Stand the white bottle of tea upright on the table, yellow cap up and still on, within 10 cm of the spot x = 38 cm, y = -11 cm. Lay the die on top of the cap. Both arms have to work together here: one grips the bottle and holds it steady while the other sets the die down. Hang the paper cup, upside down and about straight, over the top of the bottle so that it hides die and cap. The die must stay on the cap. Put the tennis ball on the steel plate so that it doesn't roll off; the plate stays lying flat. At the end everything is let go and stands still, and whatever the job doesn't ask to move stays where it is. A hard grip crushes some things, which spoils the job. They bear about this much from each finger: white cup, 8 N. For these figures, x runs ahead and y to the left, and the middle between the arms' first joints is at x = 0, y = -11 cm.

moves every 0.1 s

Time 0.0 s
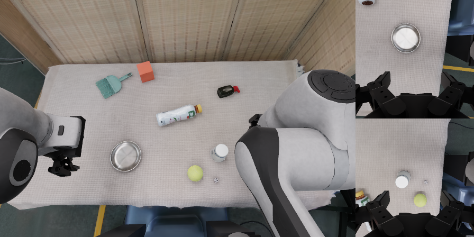C567 R557642287499600497504497400085e560556170 L427639283499600501506501400085e435557164

L511506499
L522511498
L542521496
L553526495
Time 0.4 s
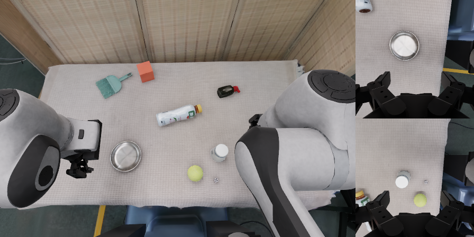C567 R557642287499600497504497400085e560556170 L439645282499600501506501400085e435556165

L560529494
L559528495
L558527496
L559527495
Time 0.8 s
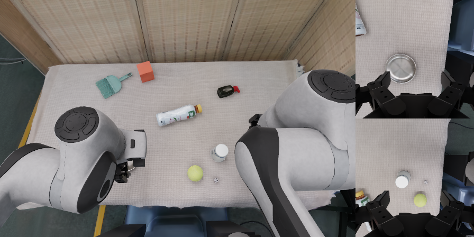C567 R557642287499600497504497400085e560556170 L464657281499600501506501400085e435554171

L560527495
L559527495
L558527496499500499500
L558529496
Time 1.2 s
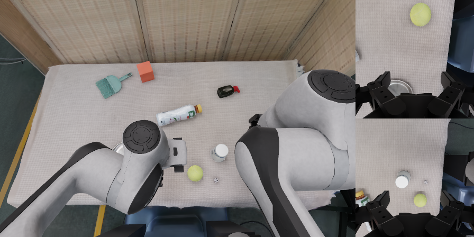C567 R557642287499600497504497400085e560556170 L488668279499600500506500400085e440550185

L558530496
L558531496
L554535496
L551538498
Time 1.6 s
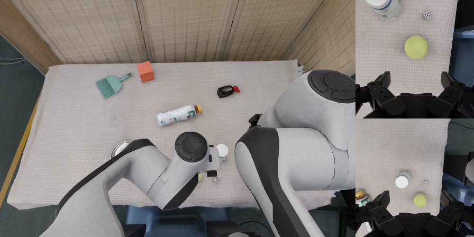C567 R557642287499600497504497400085e560556170 L511682277500600500506500400085e447550206

L533535500
L518529501
L503513502
L502503501
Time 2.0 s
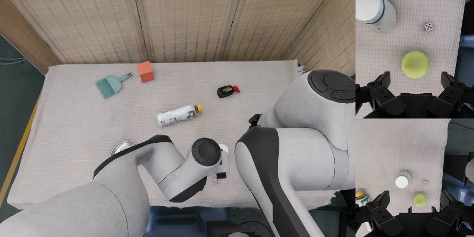C567 R557642287499600497504497400085e560556170 L518692277500600500506500400085e450553221

L501498501
hold
hold
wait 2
L500506500
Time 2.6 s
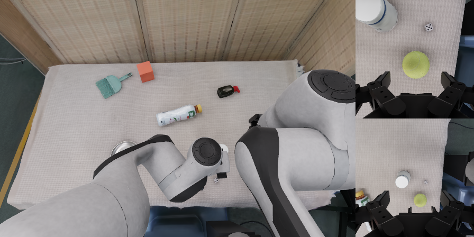C567 R557642287499600497504497400085e560556170 L518692277500600500506500400085e450554223

L500513500
L501527500499500500500
L501536500
L501533501
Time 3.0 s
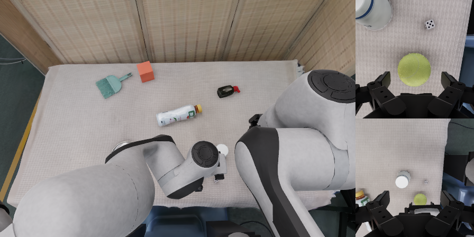C567 R557642287499600497504497400085e560556170 L518702276499600499506499400085e452557230

L502524502
L501514502
L502511501
L501507501500500499460
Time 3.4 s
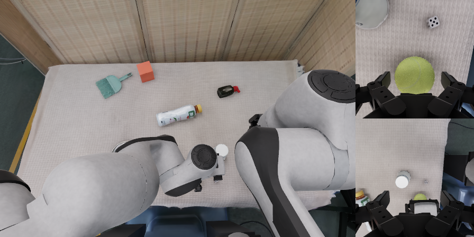C567 R557642287499600497504497400085e560556170 L518708277499600499506499400084e454560236

L501503501500500500460
L500501501500500500460
L500500501500500500460
L501500501501500500460
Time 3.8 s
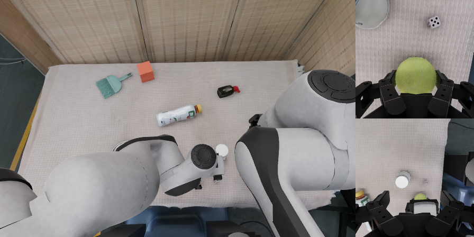C567 R557642287499600497504497400085e560556170 L518709277499600499506499400062e454560237

L501500500501500500460
L501500500500500500460
L500500501500500500460
hold
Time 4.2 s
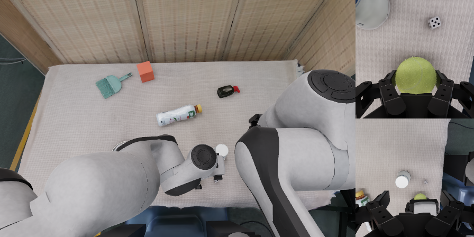C567 R557642287499600497504497400085e560556170 L518709277499600499506499400062e454560236

hold
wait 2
L497490500
L494480501
L472472508
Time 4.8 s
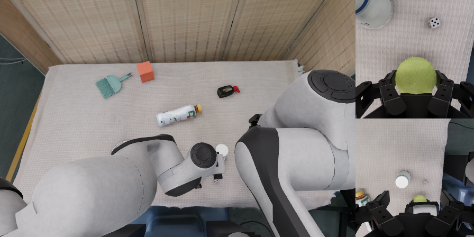C567 R557642287499600497504497400085e560556170 L516704278499600500506500400062e452558232

L452472512
L438481516
L440486515
L444492515
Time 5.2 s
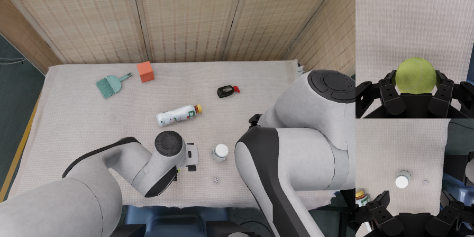C567 R557642287499600497504497400085e560556170 L493696284499600500506500400062e445552219

L441493517
L439497517
L440498516
L441502516
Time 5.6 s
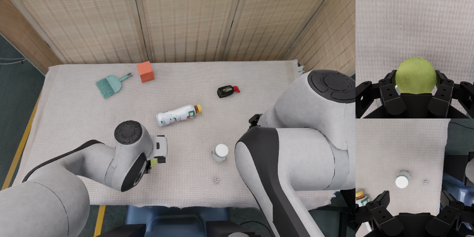C567 R557642287499600497504497400085e560556170 L467695290499600499507499400062e441550215

L441504517
L442511517
L445517517
L465525512
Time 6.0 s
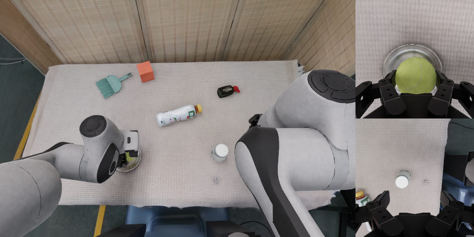C567 R557642287499600497504497400085e560556170 L444700296499600499507499400062e436551221

L482527507
L499521502
L499513501
L499504501500500500523
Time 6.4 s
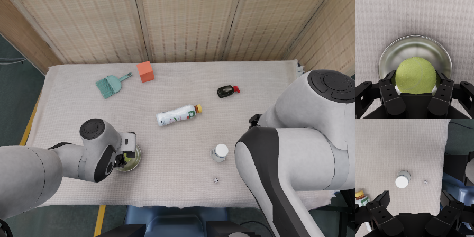C567 R557642287499600497504497400085e560556170 L441708297500600499506499400062e433554230

L500501501500500500523
L500501500500500500523
L499501500500500500517
L499500500500500500509
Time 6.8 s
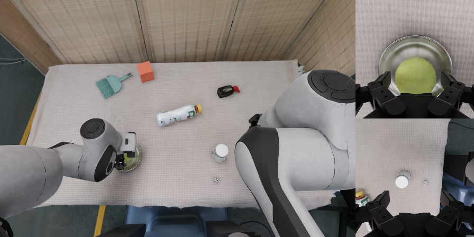C567 R557642287499600497504497400085e560556170 L441708297500600499506499400084e433555231

hold
hold
hold
R498505499500503500460 L500490500
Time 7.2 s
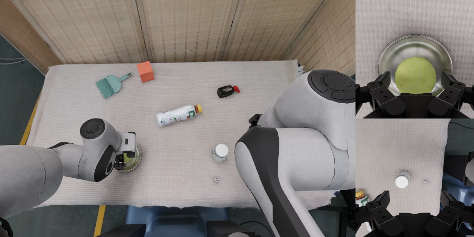C567 R557642287499600497503497400083e560556170 L441708297500600499506499400085e433554230

R497510497500506499460 L500479500
R493522494500512498461 L512464507500498502500
R490530492500516498470 L523458514499496504500
R487536489499519498480 L539466525499496506500
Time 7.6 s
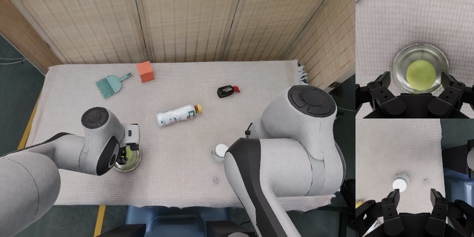C567 R554652283501600496483496402048e558556171 L448694302496600499510500400085e436551221

R487536489499520498490 L543476530498496507500
R486536490499520497500 L545486533498495507500
R486536491500520497500 L545488534498495507500
R487537490500520497500 L546489535499495508500
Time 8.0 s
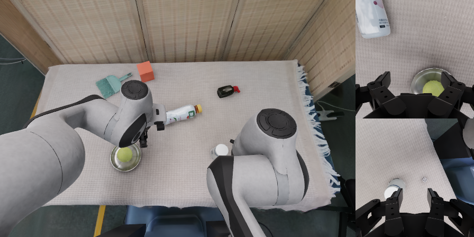C567 R548667278503600494454496411042e554555173 L467687316487599497516499401085e440555230

R488536490500520497500 L547490534499495508500
R488537491499520497500 L547492535498495507500
R487537492499520498500 L546493536498495507500
R488538492499521498500 L546495536499495507500
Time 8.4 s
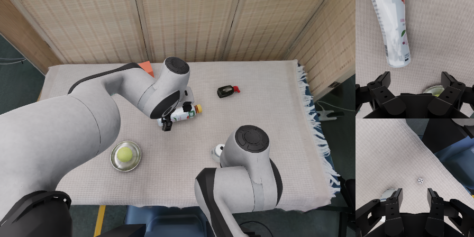C567 R544682274505599491429497430042e551552182 L486685331478597493523499403085e446564246

R489538492500521497500 L548497536499495507500
R491536494500519497500 L546502536499495507500
R492535496500517498500 L544506537499495508500
R496526498499512499500 L527513526499497506500
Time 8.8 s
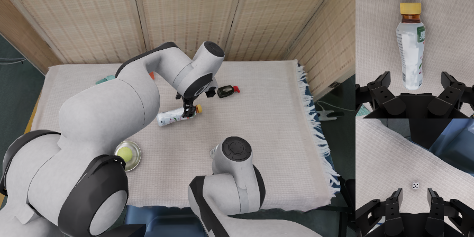C567 R541696271506599489412500452042e549549197 L504687345469595490529500404085e457580260

R498518500500507499500 L512516514499498504500
R500506502500503499500 L498509505
L498500503
L501496501
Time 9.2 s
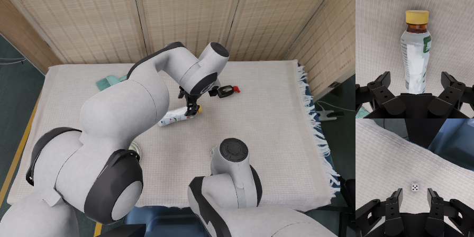C567 R540699271506599489410500456042e549549203 L505691347467594489531500405085e461587263

L500497500
hold
hold
hold
hold
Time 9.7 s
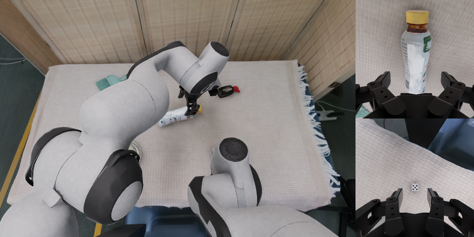C567 R540699271506599488410500456042e549549204 L505690347467594489531500405085e461587263

hold
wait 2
R500508500 L497507499
R500516500500501500500 L494514498
R499524501 L489528497500501499500
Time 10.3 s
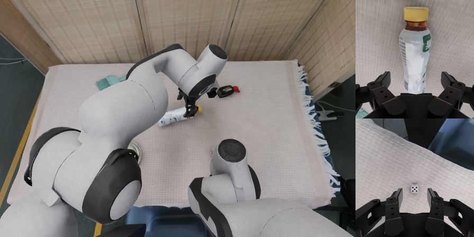C567 R540704271506599488410500457042e549549210 L504694346467594489530499405085e460587264

R500526501 L486537498
R500520501 L487536498
R501515501 L491528499
R500506502501500500460 L496516500
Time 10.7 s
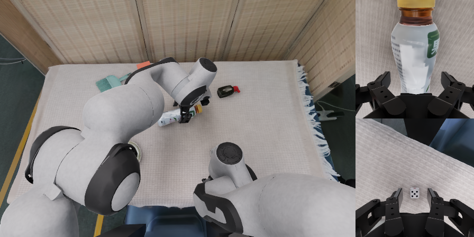C567 R540711271506599488410500457041e553551223 L499707345467594489530499404085e458589266

R500502501501500500460 L497512500
R500499500501500500461 L498507501501501500460
R500499499500500500471 L500503502501501500460
R501499499500500500481 L501500501501500500460
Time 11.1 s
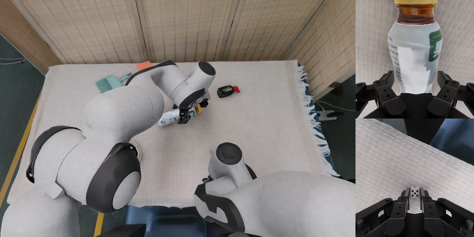C567 R540712271505599488410500457015e553551224 L498709345467594490529500404069e458590266

R501499499500500500485 L500500501500500500460
R501499500500500500485 L500500500500500500460
R500500500500500500485 L500501500500500500460
L500501501500500500460
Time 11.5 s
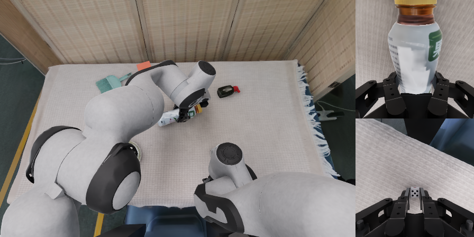C567 R540711271506599489410500457015e553551224 L498709345467594490529500404052e458590266

L500501501500500500460
R500496500 L500493500500500500460
R500491500 L500484500
R499480501500498500490 L499474496502499492490
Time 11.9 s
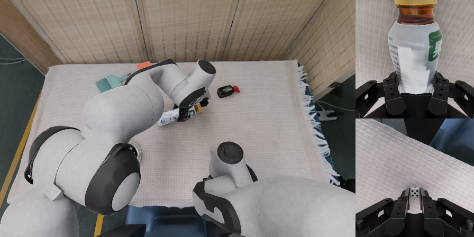C567 R540709271505599488410500456015e551550219 L499706345469595490529500404052e457587264

R497474501500496500490 L499469490504499484490
R493468503500495500490 L495473482506499477490
R491466506500494500490 L493478477507499475490
R488465509500494500490 L498481474507499473490
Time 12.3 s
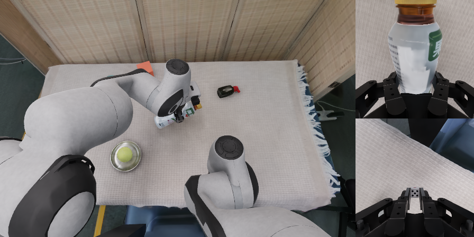C567 R537696273507599490414501449015e548549201 L497696339500600500531500405052e444571254

R486465510500494500490 L497481473507498473490
R484468511499494500490 L496483472508498474490
R484469512499494501490 L497484472509499474490
R483470513499494501490 L499487476507500479490
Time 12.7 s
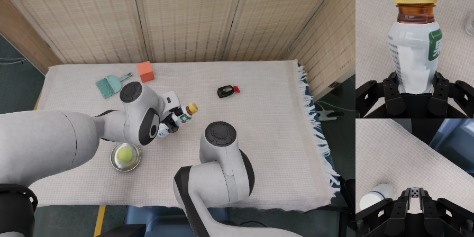C567 R530682278507599490419500441015e548550190 L496690328535593513534500406052e431562244

R483470513500494500490 L500489484505500484490
R481471513500493499490 L502490489504500486490
R481472515500493499490 L502490488505500485490
R480473516499494499490 L498491480507499480490
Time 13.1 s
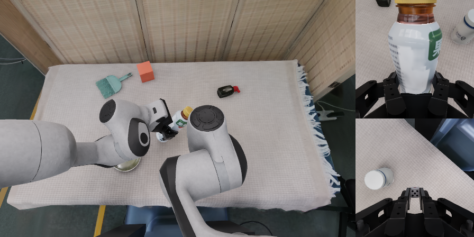C567 R522670283508599491425500433015e548551188 L495688322553582519535499406052e412567243

R479474516499494500490 L497489475509498475490
R477476517499494500490 L497488472510498472490
R478478518500494499490 L496490472510499473490
R476479519500494499490 L497494475511499474490
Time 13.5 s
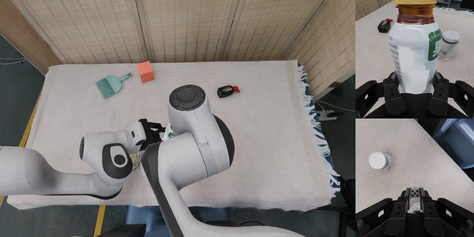C567 R512660290509599492432500427015e548550192 L494685310578555530537498407052e373597241

R475480520500494499490 L496497477511498475490
R474483521499494500490 L496506485507498483490
R474486521499494499490 L497510493505499491490
R475491520499495499490 L499510502502500498490
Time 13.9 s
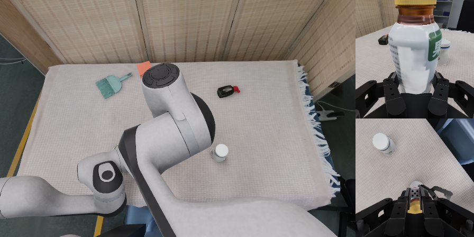C567 R500653297510599492439500421015e547549202 L493690303586535536539499408052e358629230

R478494518500495499490 L504505504
R482499515500496500490 L501501504
R486501513500497500490 L500501503
R490502509 L499501503
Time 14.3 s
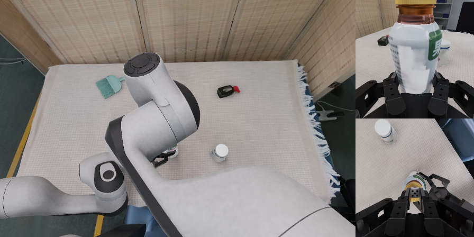C567 R493652302510599493444500417015e547549210 L493691303587534536539499408052e358631230

R493502507 L499501503
R497501504 L499501503
R499501502 L499501503
L499501503
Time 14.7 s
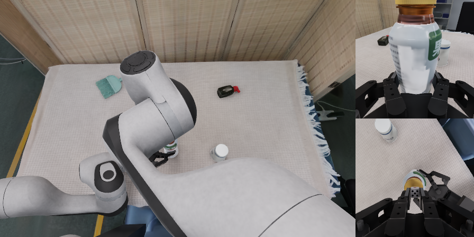C567 R492653303510599493444500417015e547550212 L493691303587534536539499408052e358631230

L499501503
L499501503
L499501503
L499501503
L499501503
L499501503
L499501503
L499501503
R500502501 L499501503
R501505501 L499501503
R501508501 L499501503
R501510500 L499501503
R501508499 L499501503
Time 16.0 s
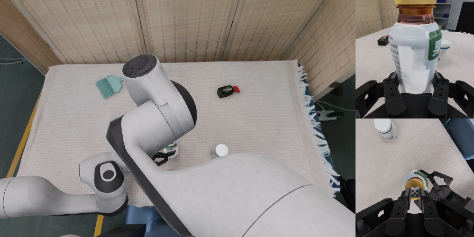C567 R492656304510599493444500417015e547550214 L493691303587534536539499408052e358631230

R501506499 L499501503
R500502500500499500540 L499501503
R500501500500499500540 L499501503
R500501500500500500540 L499501503
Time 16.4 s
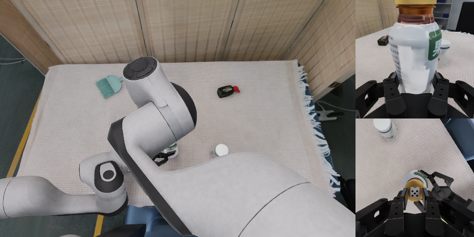C567 R492657304510599493444500417030e547550214 L493691303587534536539499408052e358631230

R500500500500500500533 L499501503
R500500500500500500524 L499501503
R500500500500500500515 L499501503
R500500500500500500506 L499501503
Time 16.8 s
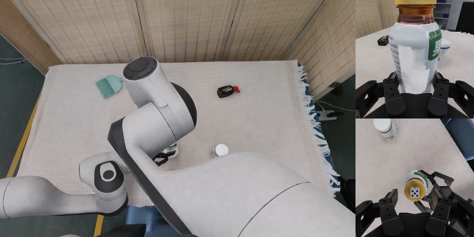C567 R492657304510599493444500417059e547550214 L493691303587534536539499408052e358631230

L499501503
L499501503
L499501503
R502490500 L499501503
R503480500 L499501503
R526485496501500501500 L499501503
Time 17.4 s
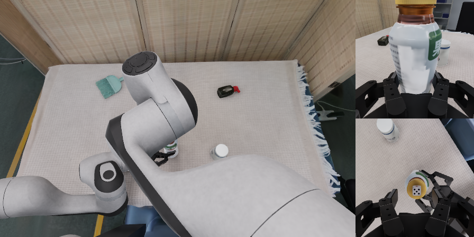C567 R494652304510599494444500417059e547550211 L493691303587534536539499408052e358631230

R547499491501500502500 L499501503
R560520489502500503500 L499501503
R553526491502500504500 L499501503
R548530492502500503500 L499501503
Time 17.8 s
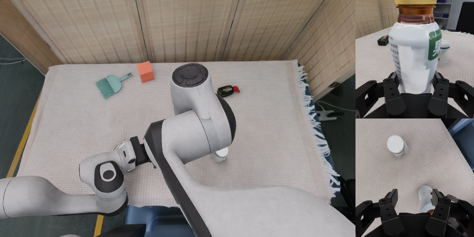C567 R516660302507600495444500417059e549549201 L493691303587534536539499408052e358631230

R550531493502500503500 L499501503
R548534493503500503500 L499501503
R546536492503500503500 L499501503
R542539493502500503500 L499501503
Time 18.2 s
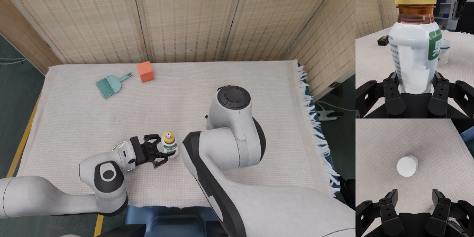C567 R536674299504600498444500417059e551549201 L493691303587534536539499408052e358631230

R539542495502500503500 L499501503
R524536499 L499501503
R512527499 L499501503
R501510500 L499501503
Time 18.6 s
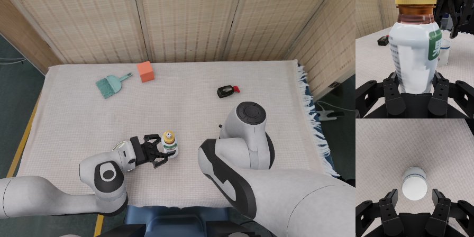C567 R545687299501600499444500417059e553549210 L493691303587534536539499408052e358631230

L499501503
L499501503
L499501503
L499501503
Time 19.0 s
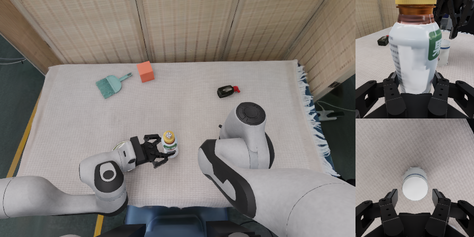C567 R545688299501600500444500417059e553549211 L493691303587534536539499408052e358631230

L499501503
L499501503
L499501503
R500508500 L499501503
R500515500500500501500 L499501503
R500521501 L499501503
R500520502 L499501503
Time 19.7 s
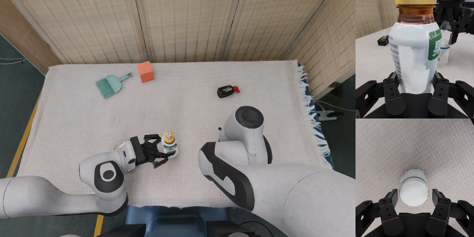C567 R546693298500600499444500417059e554549216 L493691303587534536539499408052e358631230

R500515502 L499501503
R500514501 L499501503
R500508501 L499501503
R500504501 L499501503
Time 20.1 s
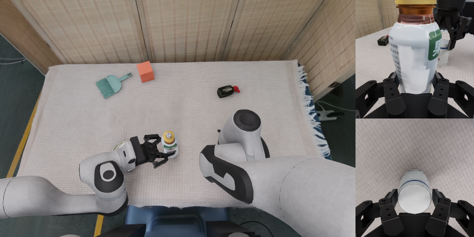C567 R546698298500600499444500417059e555550221 L493691303587534536539499408052e358631230

L499501503
L499501503
L499501503
L499501503
L499501503
L499501503
R500502501 L499501503
R500504501 L499501503
R500507500 L499501503
R500507500 L499501503
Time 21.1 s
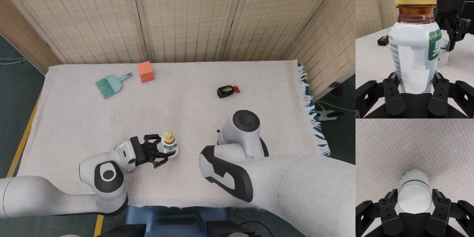C567 R545699299500600500444500417059e555551223 L493691303587534536539499408052e358631230

R500506501 L499501503
R501506501 L499501503
R501506500 L499501503
R501506500 L499501503
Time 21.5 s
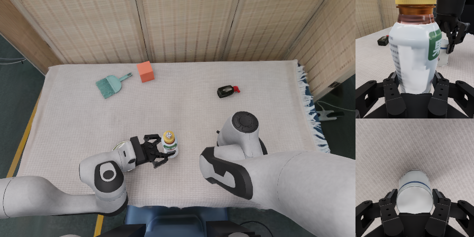C567 R545701299500600500444500417059e556551226 L493691303587534536539499408052e358631230

R500506501 L499501503
R501507501 L499501503
R501507501 L499501503
R501507500 L499501503
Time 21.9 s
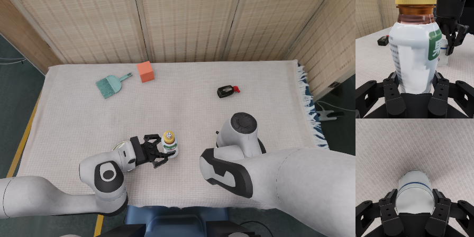C567 R545703299501600500444500417059e556552227 L493691303587534536539499408052e358631230

R500500500 L499501503
R500500500 L499501503
L499501503
L499501503
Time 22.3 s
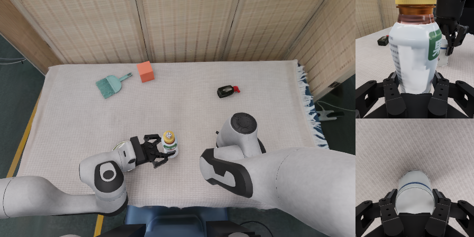C567 R545703299501600500444500417059e556551226 L493691303587534536539499408052e358631230

L499501503
R499488500 L499501503
R498475500 L499501503
R488453501 L499501503
R479442501 L499501503
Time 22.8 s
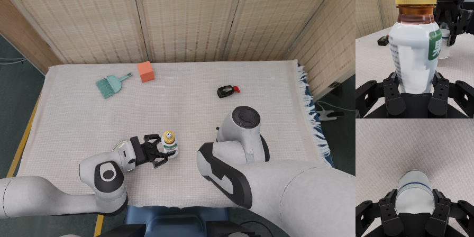C567 R542690299501600500444500417059e553549215 L493691303587534536539499408052e358631230

R470438502 L499501503
R470442502 L499501503
R468446503 L499501503
R465447504 L499501503
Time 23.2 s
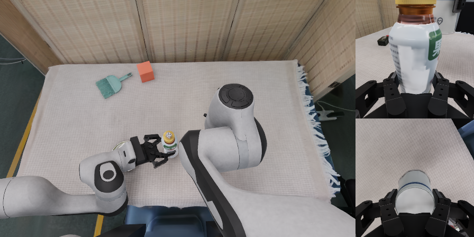C567 R529665300500600500444500417059e550549196 L493691303587534536539499408052e358631230

R461448504 L499501503
R459450504 L499501503
R456455505 L499501503
R452458507 L499501503
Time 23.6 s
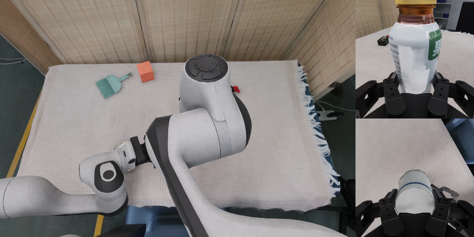C567 R511644302500600500444500417059e549550192 L493691303587534536539499408052e358631230

R450474507 L499501503
R451488508 L499501503
R467503506 L499501503
R479507505 L499501503
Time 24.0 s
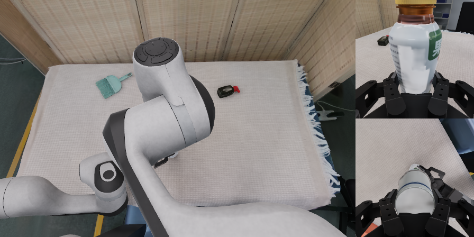C567 R492640303500600499444499417059e548549199 L493691303587534536539499408052e358631230

R494505503 L499501503
R498502503 L499501503
R501500502 L499501503
L499501503
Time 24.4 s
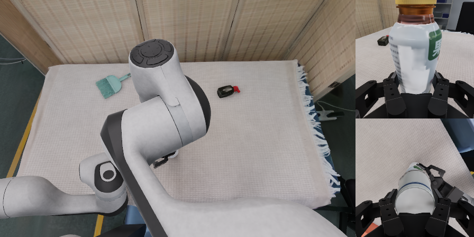C567 R492641303500600500444500417059e548549201 L493691303587534536539499408052e358631230

L499501503
L499501503
L499501503
L499501503
L499501503
L499501503
R500506501 L499501503
R501512501 L499501503
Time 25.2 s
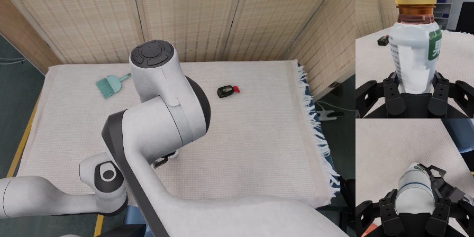C567 R492642304500600499444500417059e548549202 L493691303587534536539499408052e358631230

R501526501 L499501503
R500535500 L499501503
R499535500 L499501503
R499529500 L499501503
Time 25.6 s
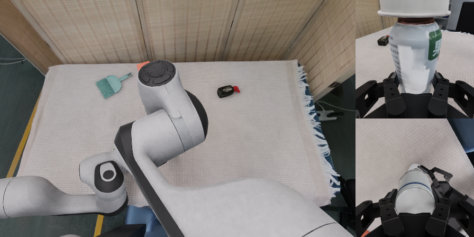C567 R492657304500600499444500417059e547549207 L493691303587534536539499408052e358631230

R499520500 L499501503
R500518500 L499501503
R500514500 L499501503
R500512500 L499501503
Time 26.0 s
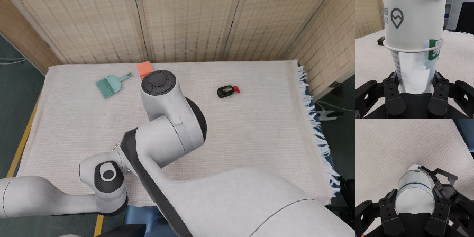C567 R492662304500600499444500417059e547549210 L493691303587534536539499408052e358631230

R500507500500499500527 L499501503
R500503500500499500527 L499501503
R500500500501500500523 L499501503
R500499500501500500514 L499501503
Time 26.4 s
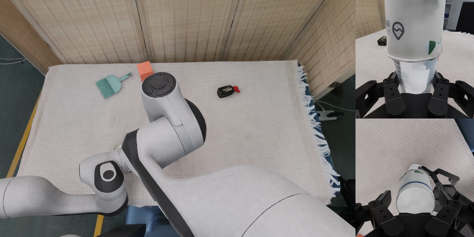C567 R492664304500600500445500417083e547549211 L493691303587534536539499408052e358631230

R500500499500500500505 L499501503
L499501503
L499501503
L499501503
L499501503
L499501503
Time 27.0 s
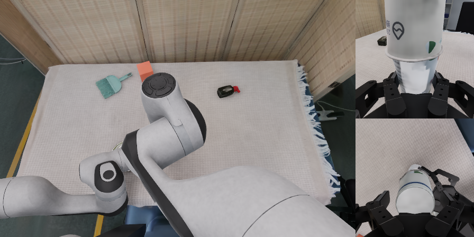C567 R492664304500600500445500417085e547549211 L493691303587534536539499408052e358631230

R500492500 L499501503501500500533
R500484500 L499501503501500500533
R506468500 L499500503501500500533
R511459499 L500498502501500500526
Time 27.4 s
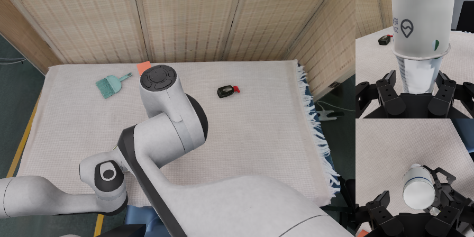C567 R493655304500600500445500417085e547549206 L493691304587534536539499408071e358631229

R524460499 L491495496500500500518
R532467499 L480495492500500500510
R530483500 L462484485
R520492500 L451474481
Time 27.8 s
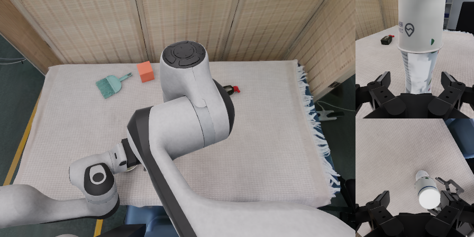C567 R505643305500600500445500417085e549549197 L481686299587534537539500408085e355623216

R507500498 L459475482
R502501499 L472484486
L492494495
hold
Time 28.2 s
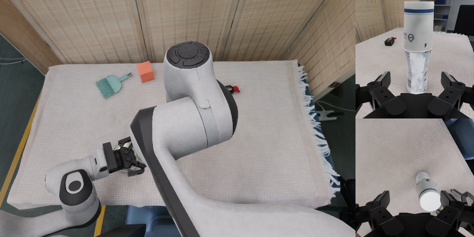C567 R506643304500600500445500417085e549549196 L474682296587533536539500408085e354614200

hold
hold
hold
hold
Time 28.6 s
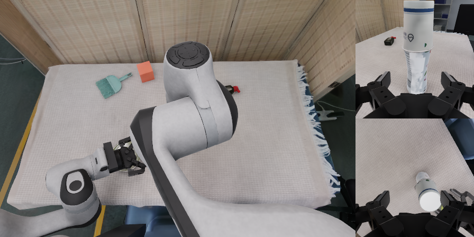C567 R506643304500600500445500417085e549549196 L474682296587534536539500408085e354614201

hold
hold
hold
hold
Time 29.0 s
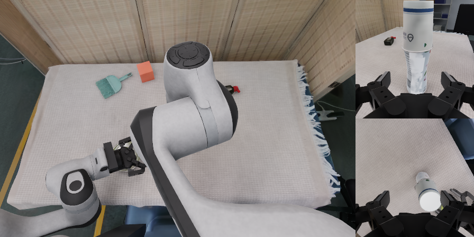C567 R506643304500600500445500417085e549549196 L474682296587534536538500408085e354614201

hold
hold
hold
hold
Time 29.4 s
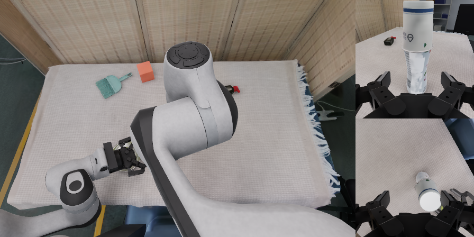C567 R506643304500600500445500417085e549549196 L474682296587534536538500408085e354614200

hold
hold
hold
hold
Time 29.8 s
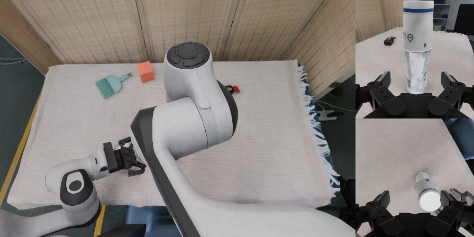C567 R506643304500600500445500417085e549549196 L474682296587534536538500408085e354614200

done
